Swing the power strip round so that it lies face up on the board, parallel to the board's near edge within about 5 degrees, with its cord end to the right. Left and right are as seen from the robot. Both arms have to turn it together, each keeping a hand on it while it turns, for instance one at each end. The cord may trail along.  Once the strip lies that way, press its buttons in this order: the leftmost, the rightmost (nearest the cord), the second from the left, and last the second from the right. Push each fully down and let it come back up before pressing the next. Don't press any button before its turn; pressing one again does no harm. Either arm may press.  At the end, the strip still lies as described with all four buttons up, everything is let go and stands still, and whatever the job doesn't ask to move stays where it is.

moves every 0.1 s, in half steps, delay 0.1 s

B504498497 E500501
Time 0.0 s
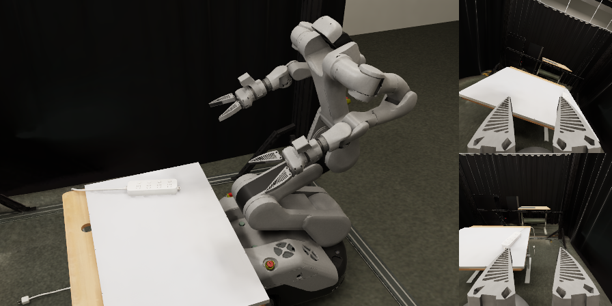C534 R484754709412536469466499594119e643712746 L525753589411533470459466585119e675714657 E500542

B509496499
B513494500
B517493500
B519492500
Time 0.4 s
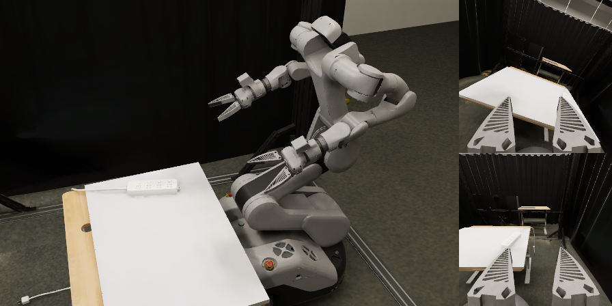C534 R482754709412536469466499594119e642712746 L524753589411534470459466585119e674713657 E500542

B520491500
B521491500
B521491500
B521490500
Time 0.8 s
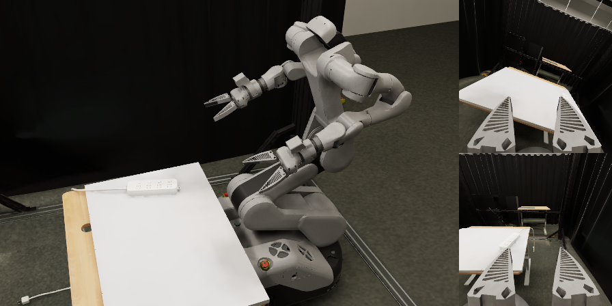C534 R478754709412536469466499594119e638712746 L520753589411533470459466585119e669713657 E500542

B521490500
B521490500
B520491500
B520491500
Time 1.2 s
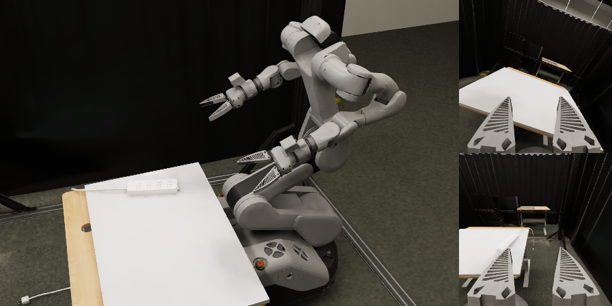C534 R473754709412536469466499594119e633712746 L514753589411533470459466585119e664713657 E500542

B520491500
B520491500
B521491500
B521490500
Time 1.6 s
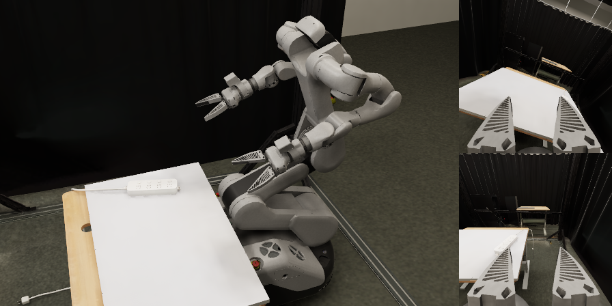C534 R468754710412535469466499594119e628712746 L510753590411533470459466585119e660713658 E500542

B521490500
B521490500
B521491500
B520491500
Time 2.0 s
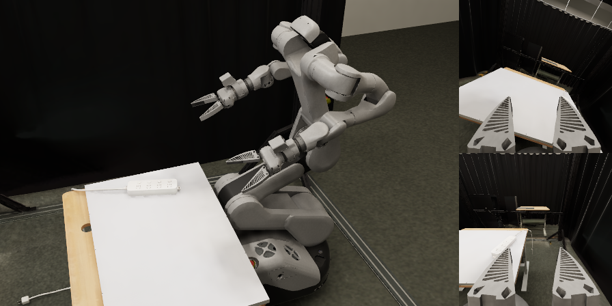C534 R463754710412535469466499594119e623712746 L505753590411533470459466585119e655713658 E500542

B520491500
B520491500
B520491500
B521491500
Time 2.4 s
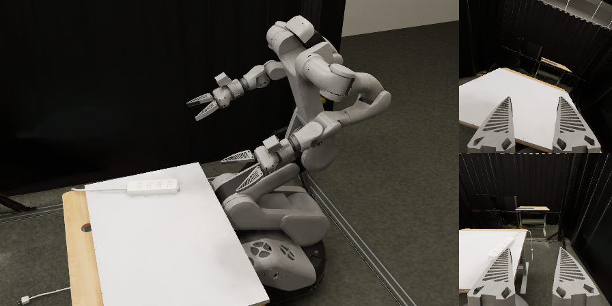C534 R458754710412535469466499594119e618712746 L500753590411533470459466585119e650713658 E500542

B521490500
B521490500
B521490500
B520490500
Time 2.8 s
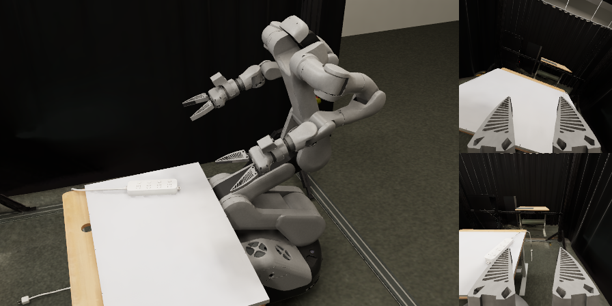C534 R453754710412535469466499594119e613712747 L495753590411533470459466585119e645713658 E500542

B520491500
B520491500
B520491500
B521491500
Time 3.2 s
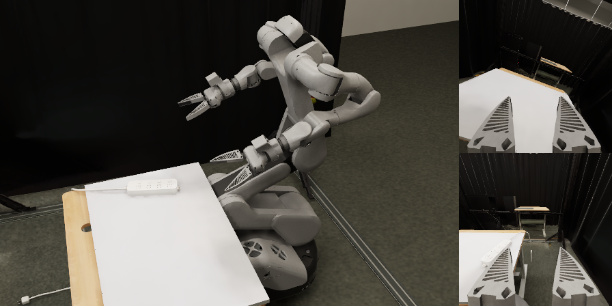C534 R448754710412535469466499594119e608712747 L490753590411533470459466585119e640713658 E500542

B521491500
B521491500
B521491500
B520490500
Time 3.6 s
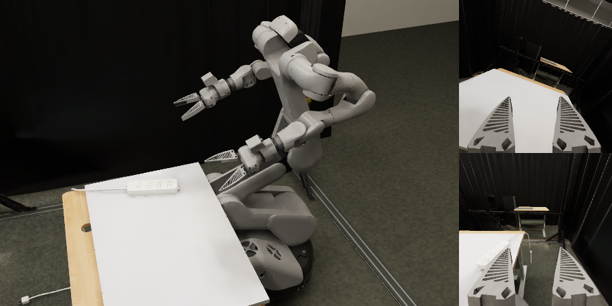C534 R443754710412535469466499594119e603712747 L485753591411533470459466585119e635713658 E500542

B520490500
B520490500
B520491500
B516493500
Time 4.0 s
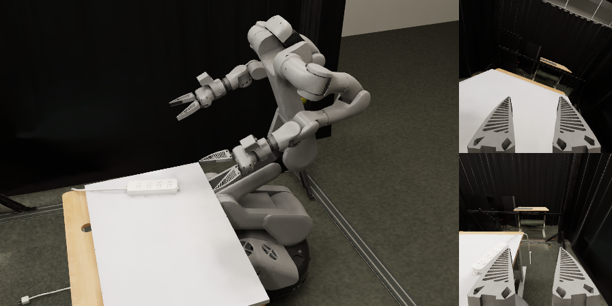C534 R438754711412535469466499594119e598712747 L480753591411533470459466585119e630713659 E500542

B512495499
B507496500
B504497500
hold
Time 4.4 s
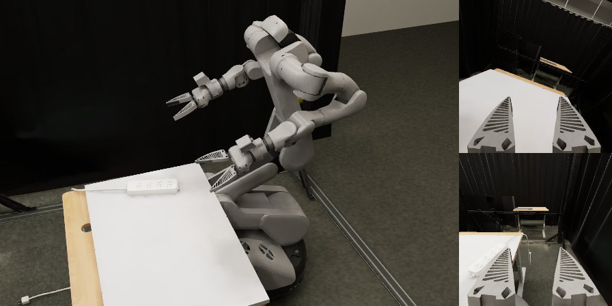C534 R435754711412535469466499594119e595712748 L477753591411533470459466585119e627713659 E500542

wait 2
R496502492506494502500 L496502505
R493502483510486501500 L492502510499502497500
R485504465522472504500 L488506517496506492500e517512447
R480506450531462507500 L480508527494508492500e517520428
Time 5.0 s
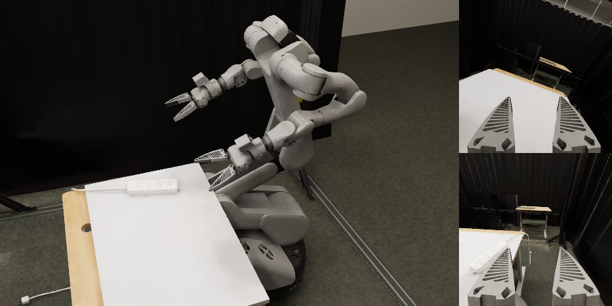C534 R434755709414537465460493591119e591716752 L476753592411534471459467585119e627714657 E500542

R474506437537452509500 L471510539494512492500
R472510430541446510500 L468514542494512492500
R468512429543444511500 L468516537493510489500
R467514431545444512500 L469516538493510489500e479546446
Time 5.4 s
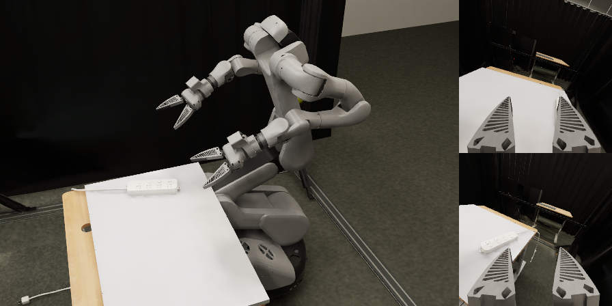C534 R431757697427544448433470568119e571729769 L471756599411539475463472589119e627720646 E500542

R464516434545446512495 L468518537493510491495e475546444
R464516436545446512495 L466520541493512491495
R463518438545446512500 L469528538491512488500
R460518439546446514500 L470528536491510488500
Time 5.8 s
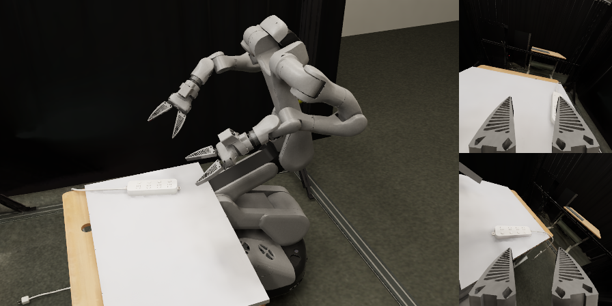C534 R426762683447557438417451526114e535733786 L465760608412544480468478592114e622729638 E500542

R458518440546446514500 L468530535493510491500
R453512441543444516500 L469532533493510491500
R441502445543446517500 L469534533491510488500
R431496443544446520500e337472427 L469534533491510488500
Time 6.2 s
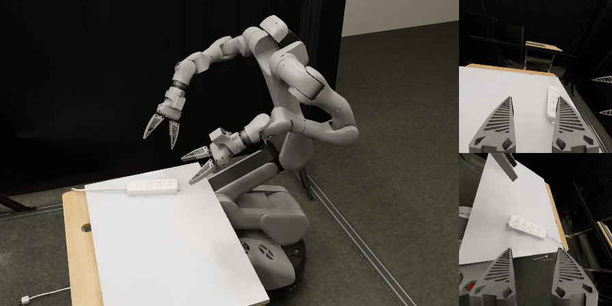C534 R425772670469574440418448479114e498723789 L459766616414549484473484595114e613738632 E500542

R426494433545440523500e344496391 L470536532493510491500
R427498419549434522500e343496363 L470538532493510491500
R428500410551430523500e344484342 L470542532491510488500
R427500408551428523500e355466329 L470542532491510488500
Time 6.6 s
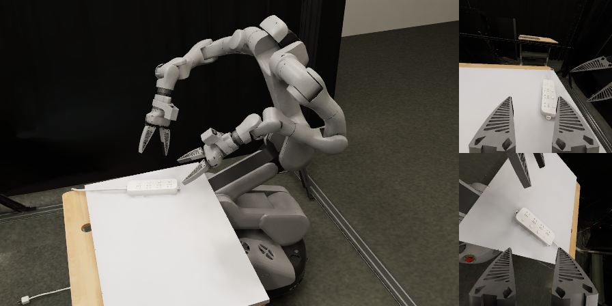C534 R420779661483587453434454440114e475721774 L453773624417555489480489597114e602745628 E500542

R429498409548430521495e368430334 L468542529491510490495
R435492409540440519495 L468542529493508491495
R442492420534448517500 L471544528493508491500
R454500422533448514500 L471542528493508491500
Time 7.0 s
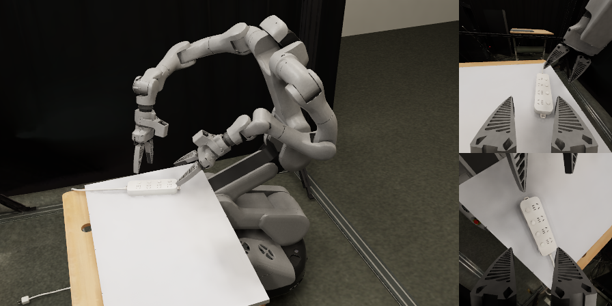C534 R411786647490597479474477406109e453711744 L447782632420560492486495599109e591750626 E500542

R465504432530456511500e476434355 L475538521493508491500
R475506440526462509500e496444363 L479532518494506494500
R479496452517474506500 L486522510495504496500
R488494464509482503500 L490516505
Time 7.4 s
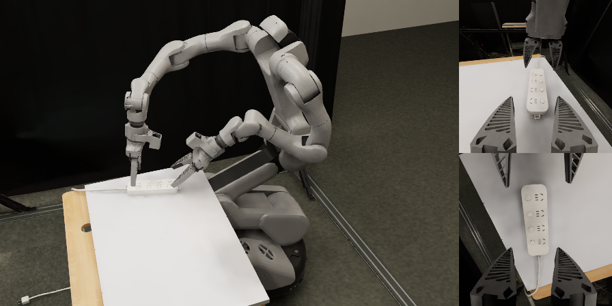C534 R405790637487599496503497400109e449701718 L443789637423563494492499600109e584753624 E500542

R496498482504492501500 L494506498
R498498493e499486491 L498502495
R496496499e496486501 L498500495
R493492495 L498500495
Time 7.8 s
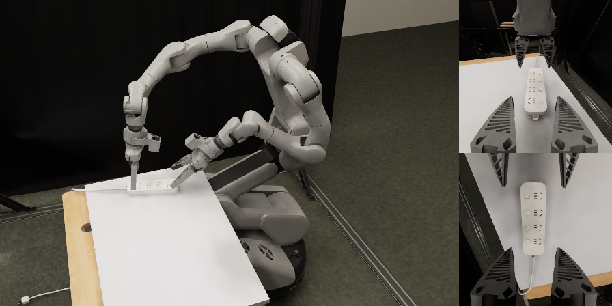C534 R405791635487599499509500400109e450699710 L442790638423564495492499600109e582753624 E500542

R495494496 L499500496
R497496497 L500500494
R496498499
Le491502497
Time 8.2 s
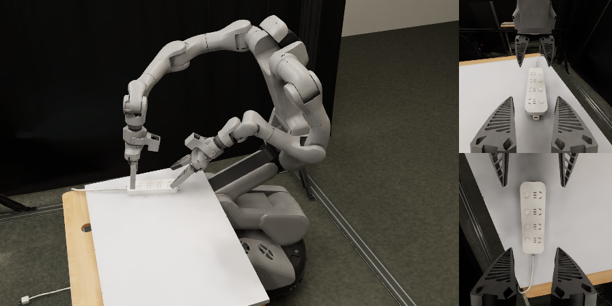C534 R404790634487599499509500400109e450698710 L442790638423564494492500600109e582753624 E500542

Le491502497
hold
hold
hold
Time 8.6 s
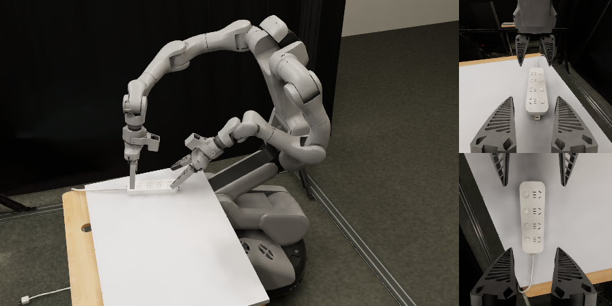C534 R404790634487599499508500400109e450698710 L442790637423564494492500600109e582753624 E500542

R501514504 L494512504
R504526508 L489522507
R504542512502500501495 L486536510499500497495
R503552514502500501495e497500508 L483542511499500497495
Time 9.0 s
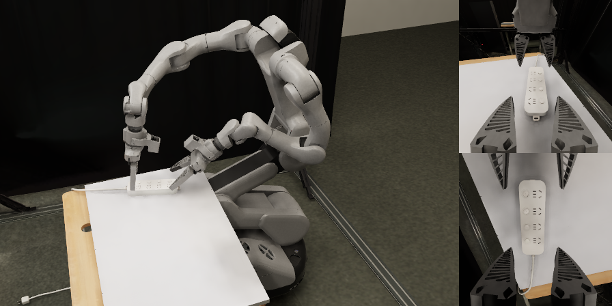C534 R404793634487599498508499400108e450698711 L441793638423564494492500600108e582753624 E500542

R503550510500500500493e499496504 L482538504500500500493
R494530498 L484532498
R497520497500500500494 L490522499500500500494
R502518501 L494512498
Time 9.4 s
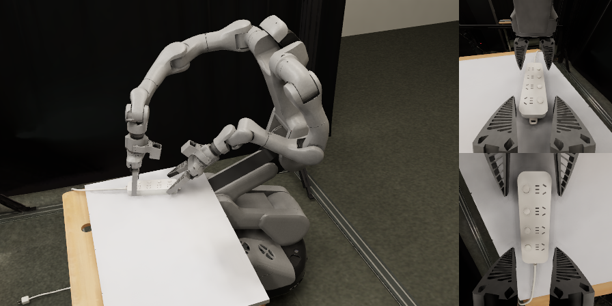C534 R404801636486599498508499400099e450699711 L438800639424564494492500600099e580754623 E500542

R504508501502498501462e496486499 L496502499500500500461
R503502503500498500464e492480504 L498498499500500500463
R495490496499498502482 L500498500500500500482
R498492495499498502486 L500500500500500500483
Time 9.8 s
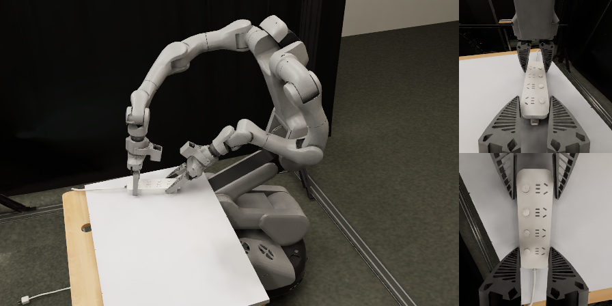C534 R405803637487599499508500400075e450698711 L437801639423564494492500600078e580754623 E500542

R499496496500500500486 L502502501500500500483
R499498497500500500486 L502500501500500500483
hold
hold
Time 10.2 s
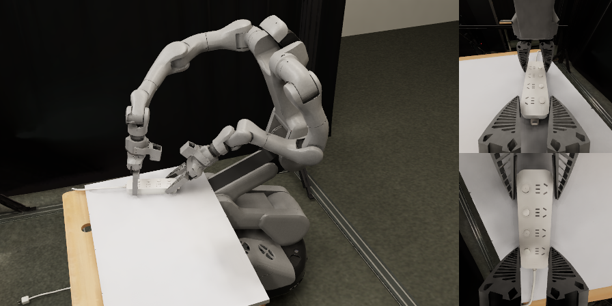C534 R404802636486599499508501400075e450697710 L437800639423564493491500600078e580754623 E500542

hold
R501496498 L502498501
R501492498 L502494501501502498490
R501486503498508499490 L503490497501510498490
R501484509500516500490 L505488493500518500490
R505488515500528500490e487474519 L505490485500528500490
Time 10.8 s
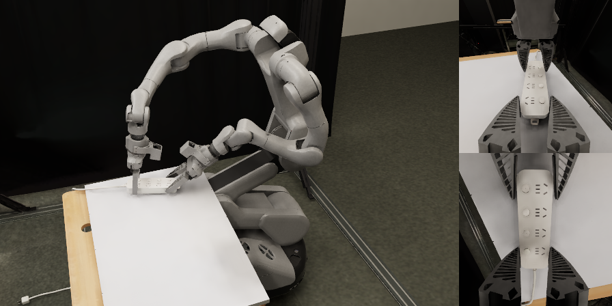C534 R405801637486599500505500400075e449696712 L437799638423564497496500600077e579753619 E500542

R508492520500538500490e487472519 L507492479498536499490
R507488517497540501490 L503492474497540501490
R508492520499542502490 L502496475497542501490
R512498521499542502490 L500498477497544501490
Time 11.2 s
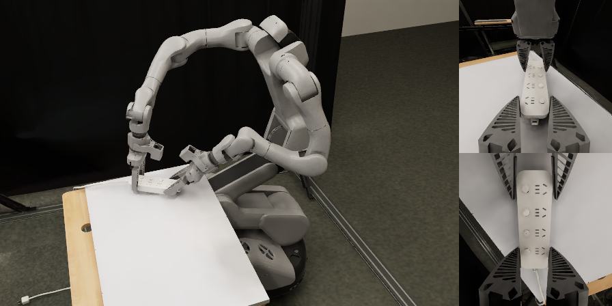C534 R407800641487599503480500402075e447693715 L438798634425564516520500598077e580748600 E500542

R514498520500542500490 L500498477497542501490
R516500521500540500490e495480502 L499500478500542500490
R518500521500540500490e494474498 L499500478500542500490
R512492513499540504490 L492494474499542502490
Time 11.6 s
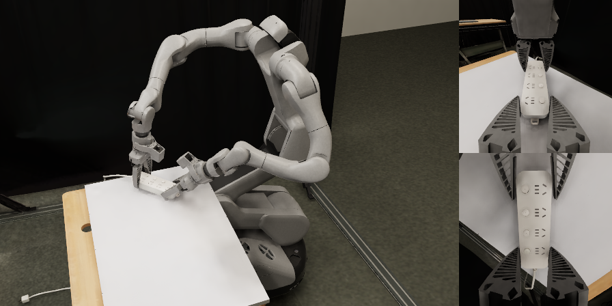C534 R411801646489599507452501412075e447692716 L439799630433564537548499588077e576736580 E500542

R514494514499540502490 L490494475497542501490
R518498515499540502490 L489496477498542499490
R522498514499540502490e501494492 L488496479498542499490
R521498512499540502490e501492490 L485494478499540502490
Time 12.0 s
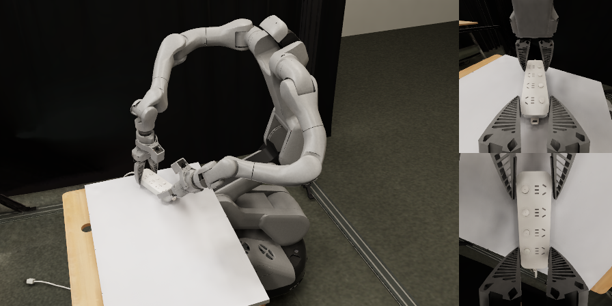C534 R415800650491599511429501430075e446691716 L438799627447565555571499570077e565726569 E500542

R518494509499540502490 L480490478499540504490
R517498506499538504490 L479492482499538504490
R516504508499532502490 L479494486499534502490
R512506507499524502490 L484492492499526502490
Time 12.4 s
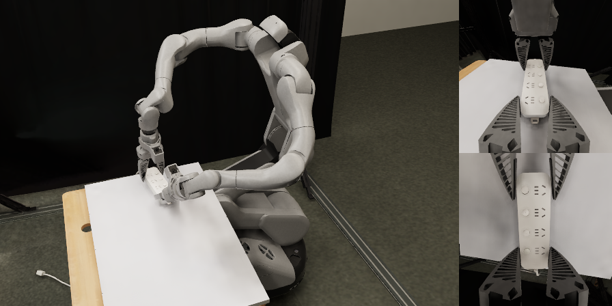C534 R420800652494599512413501451075e447691714 L436799623463564567587500549076e551721565 E500542

R508508503499518502490 L486494493499518502490e445472493
R507510505500514500490e503500491 L490498499499514502490e456470493
R504510499499512502490e501498490 L488496493499510502490
R498502499499508502490 L489492496501508503490
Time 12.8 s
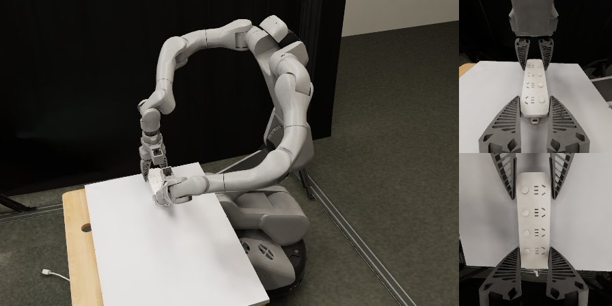C534 R423801653496599513407501463075e448693713 L435801622472565571593500537076e540717565 E500542

R499506502 L494498500
R500510500 L496506501e488482493
R502512501 L499508502e488478492
R501506498 L497502497
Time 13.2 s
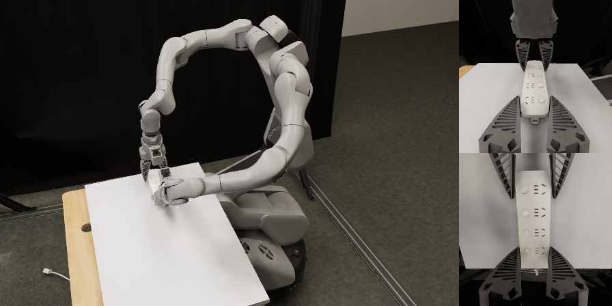C534 R422802653495599513406500465074e448694712 L434801623473564572594500535076e537716565 E500542

R501504496 L499502497
R501502496 L501504498
R501502496 L501504498
R501502496
R503502497
R501502496
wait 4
R503500499500498500515 L500502500500500500517
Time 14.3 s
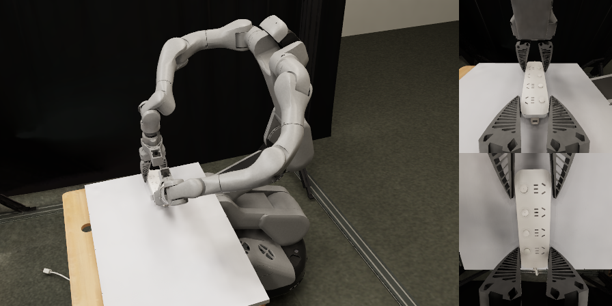C534 R422803653495599513406500466074e448694712 L434801622473564572594500535076e536714564 E500542

R503498499500498500515 L500502500500500500517
R501478498500498500512 L503482491500498500514
R498456499 L507460481
R502444488500500500494 L515448459e516452472
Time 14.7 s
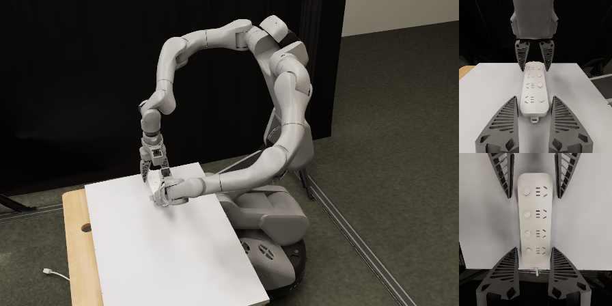C534 R423801652495599513407500464086e448693712 L434799621473564572594500535090e537713563 E500542

R509442480498502499494 L525448441e517444470
R526458452494502498461 L522446414
R537474433492500497465e510484461 L528454410
R548492420491500497460e518498449 L531466409
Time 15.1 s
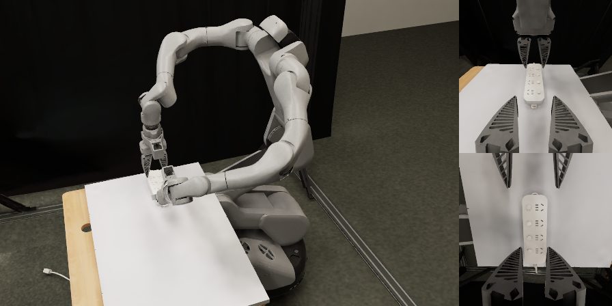C534 R426792645496599509407500464052e448688709 L440790610473564572594500535090e541705559 E500542

R544500412490498499470 L530474411
R546514419491500495468 L524480426
R547524428493500495487 L520484439e494468492
R537526445495500496500 L512486460e488468492
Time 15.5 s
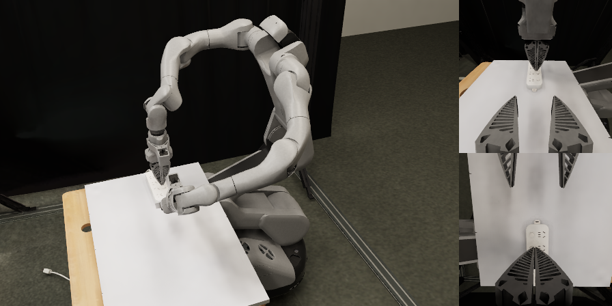C534 R434792628498600503407499464000e452690700 L446787594474564572594499535090e544700557 E500542

R529524461495498496500 L499482461
R513514481 L494486481
R504506495 L499494496
L499496502
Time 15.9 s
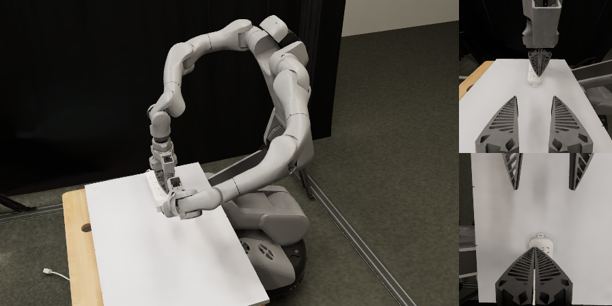C534 R439796622500600500407500463000e455694695 L447785589473565571593500536090e543697556 E500542

L499496502
L499496502
L499496504
L499496502
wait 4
R500502500
R500506500
R500506500
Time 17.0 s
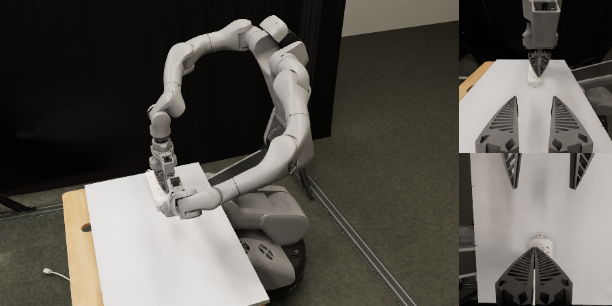C534 R438796622500600500407500463000e455694695 L447785589473564572594500535090e543697556 E500542

R502506501
R500506500
R500506500
R500506500e500488494
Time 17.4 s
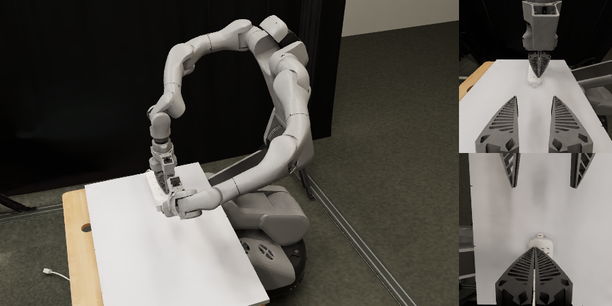C534 R438797622500600499407500463000e456694695 L447785589473564572594500535090e543697556 E500542

R502506501e499486496
R501500498
R500502500
R500504500
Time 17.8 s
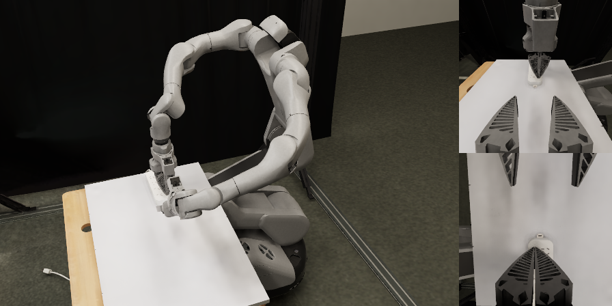C534 R438798622500600500407500463000e456693695 L447785589473564572594500535090e543697556 E500542

R500500500
hold
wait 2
R500488500
R500476500
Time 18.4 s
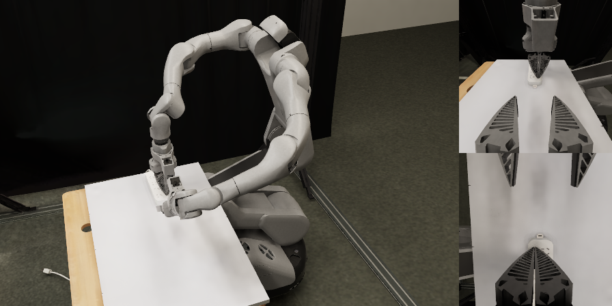C534 R438797621500600499407500463000e455693695 L447785589473564572594500535090e543697556 E500542

R490478533
R478484567
R462490601
R456494616
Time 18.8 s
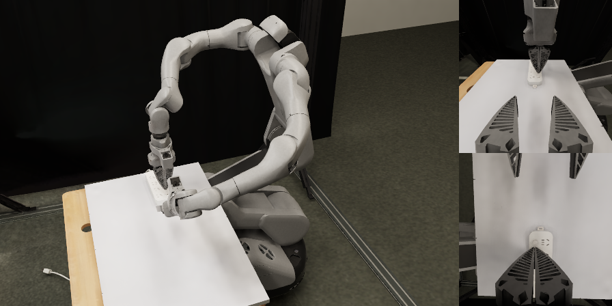C534 R436794629500600499407500462000e451690703 L447785589473564572594500535090e543697556 E500542

R458502612
R463508597
R476512560e487482553
R486512533e495486526
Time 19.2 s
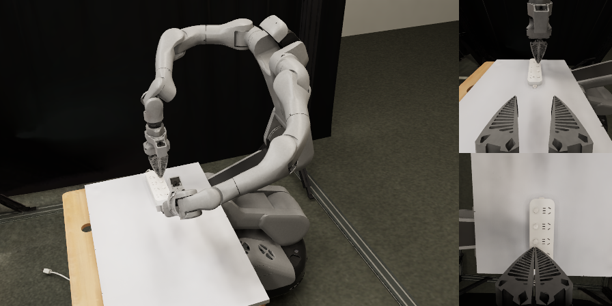C534 R429796648500600500407500463000e445687720 L447785589473564572594500535090e543697556 E500542

R495502509
R501500504
hold
hold
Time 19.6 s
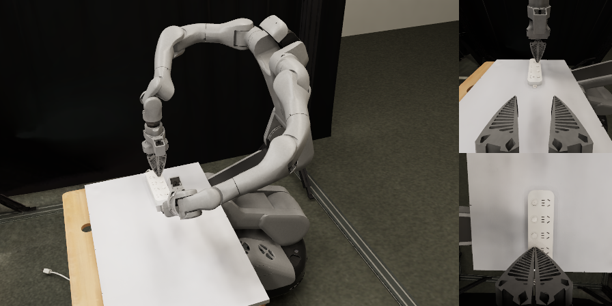C534 R427797651500600499407500463000e444686723 L447785589473564572594500535090e543697556 E500542

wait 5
R500504500
R500506500
R500506500
R500508500
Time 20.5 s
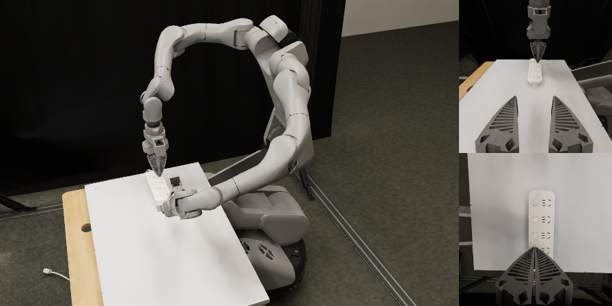C534 R427797651500600499407500463000e444686723 L447785589473564572594500535090e543697556 E500542

R500508500
R500508500
R500508500e500492494
R502508501e500490494
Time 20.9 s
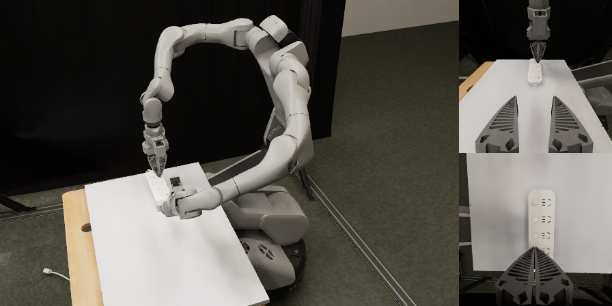C534 R427798651500600499407500463000e444686723 L447785589473564572594500535090e543697556 E500542

R500500500
hold
hold
hold
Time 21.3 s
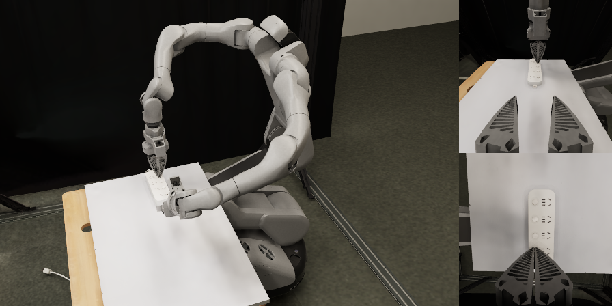C534 R427798651500600499407500463000e444684722 L447784589473564572594500535090e543697556 E500542

R500490500
R500478500
R513478469
R525484437
R536498413
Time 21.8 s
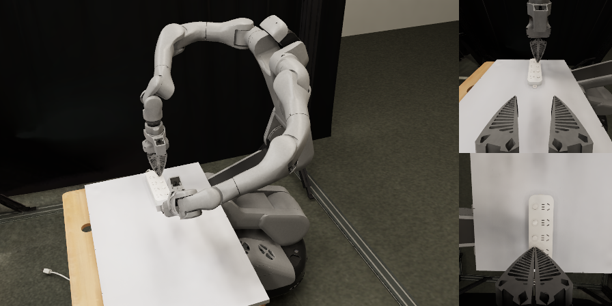C534 R428794647500600499407499463000e445683719 L447784589473564572594500535090e543697556 E500542

R541510409
R533518437
R521520465
R508514488
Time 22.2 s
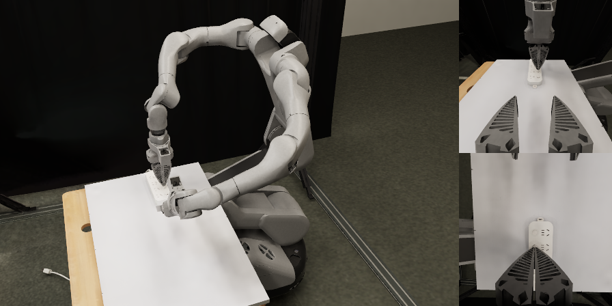C534 R434796632500600499407500463000e449686706 L447784589473564572594500535090e543697556 E500542

R503506497
hold
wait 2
R497504501
R498506499
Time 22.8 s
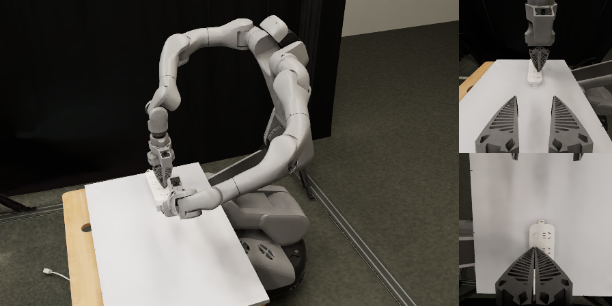C534 R435797632500600499407500463000e450687704 L447784589473564572594500535090e543697556 E500542

R498506499
R498506499
R499506502
R500506500
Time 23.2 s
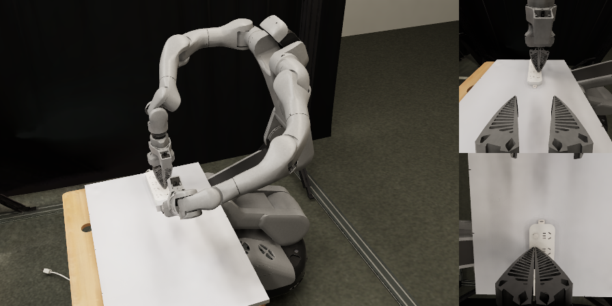C534 R435798631500600500407500463000e450688704 L447784589473564572594500535090e543697556 E500542

R498506499e500488494
R500500500
R500500500
hold
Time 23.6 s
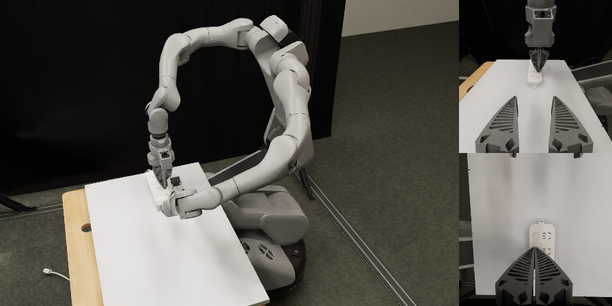C534 R435798631500600500407500464000e450686704 L447784589473564572594500535090e543697556 E500542

hold
hold
R500492500
R502482501
R489484530
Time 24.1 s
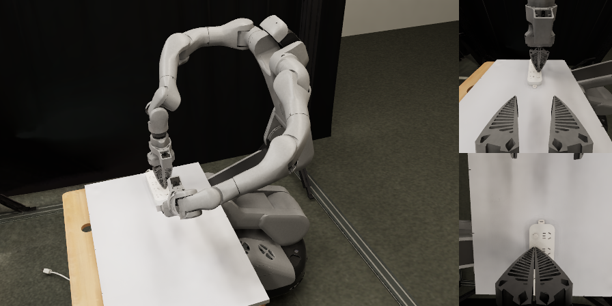C534 R435797631500600499407500463000e449686704 L447784589473564572594500535090e543697556 E500542

R477490558
R474504554
R482512534500502500500
R493510514
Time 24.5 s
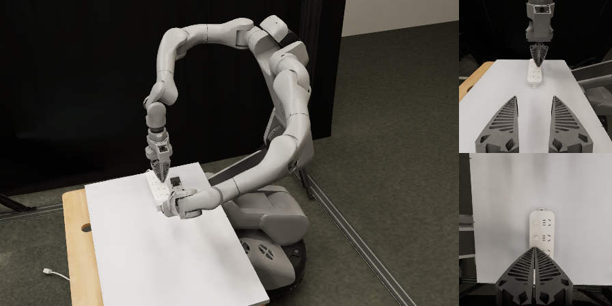C534 R432796640500600500407500464000e447684711 L447784589473564572594500535090e543697556 E500542

R499504504
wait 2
R502506501
R502508501
R502508501
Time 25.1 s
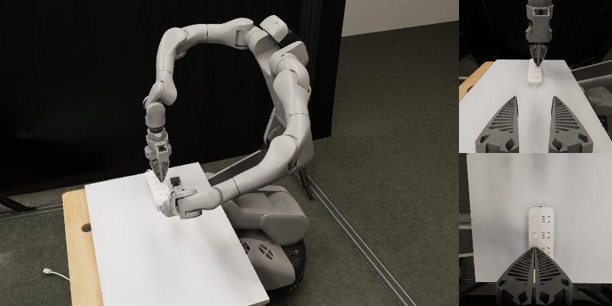C534 R431797641500600500407500464000e446684712 L447784589473564572594500535090e543697556 E500542

R501508498
R501508498
R500508500
R500508500
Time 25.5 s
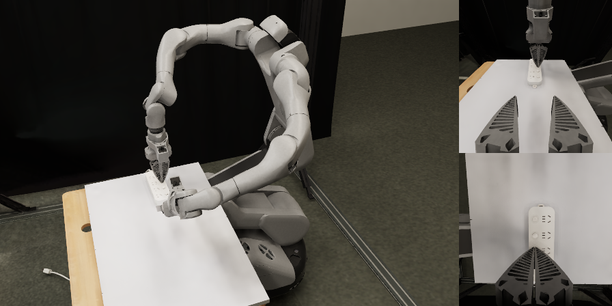C534 R431798641500600500407500464000e446684712 L447784589473564572594500535090e543697556 E500542

R500500500
hold
R500500500
hold
R500480500500500500514
R500458500500500500510
R500426500500500500540
R497406501500502500540
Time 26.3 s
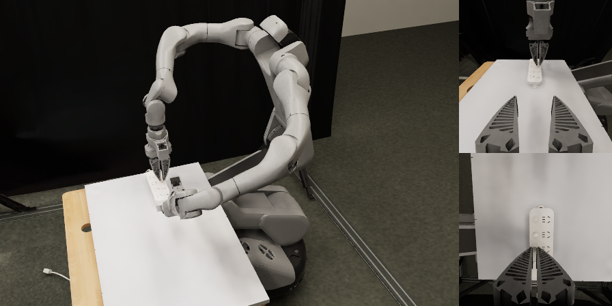C534 R432793641500600500407500464016e446681713 L447784589473564572594500535090e543697556 E500542

R494410500500502500540
R494424500499500502540
R496456499499500502532
R497482501500500500517e501478498
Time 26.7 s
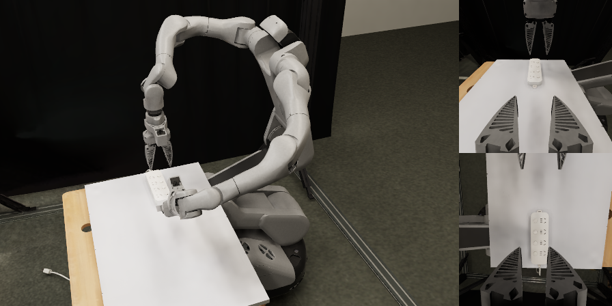C534 R431778641500600500407499464074e445671714 L447784589473564572594500535090e543697556 E500542

R501498503501502498505
R498496495
R499498496
hold
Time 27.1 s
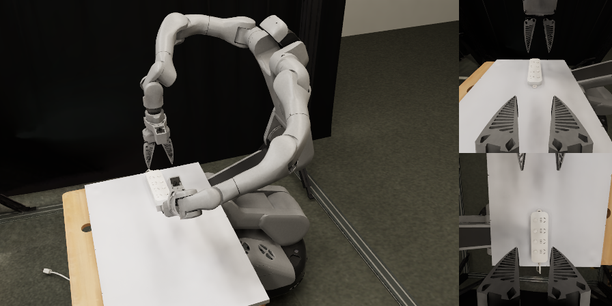C534 R431777642500600500407500464084e445669714 L447784589473564572594500535090e543697556 E500542

hold
hold
hold
hold
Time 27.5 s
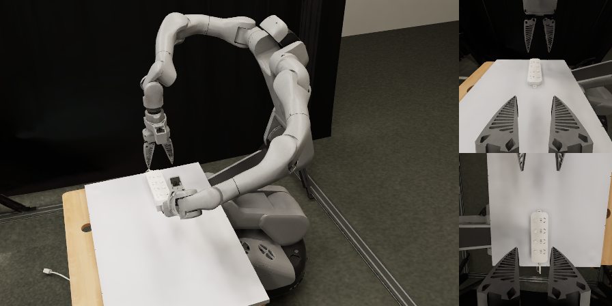C534 R431777642500600500407500464084e445669714 L447784589473564572594500535090e543697556 E500542

hold
hold
hold
hold
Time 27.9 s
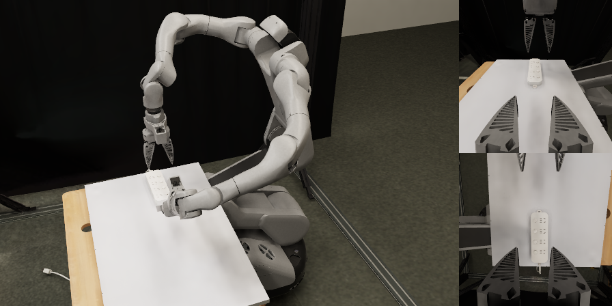C534 R431777642500600500407500464084e445669714 L447784589473564572594500535090e543697556 E500542

hold
hold
hold
hold
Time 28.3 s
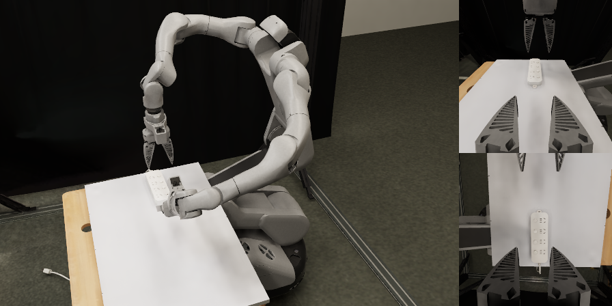C534 R431777642500600500407500464084e445669714 L447784589473564572594500535090e543697556 E500542

done
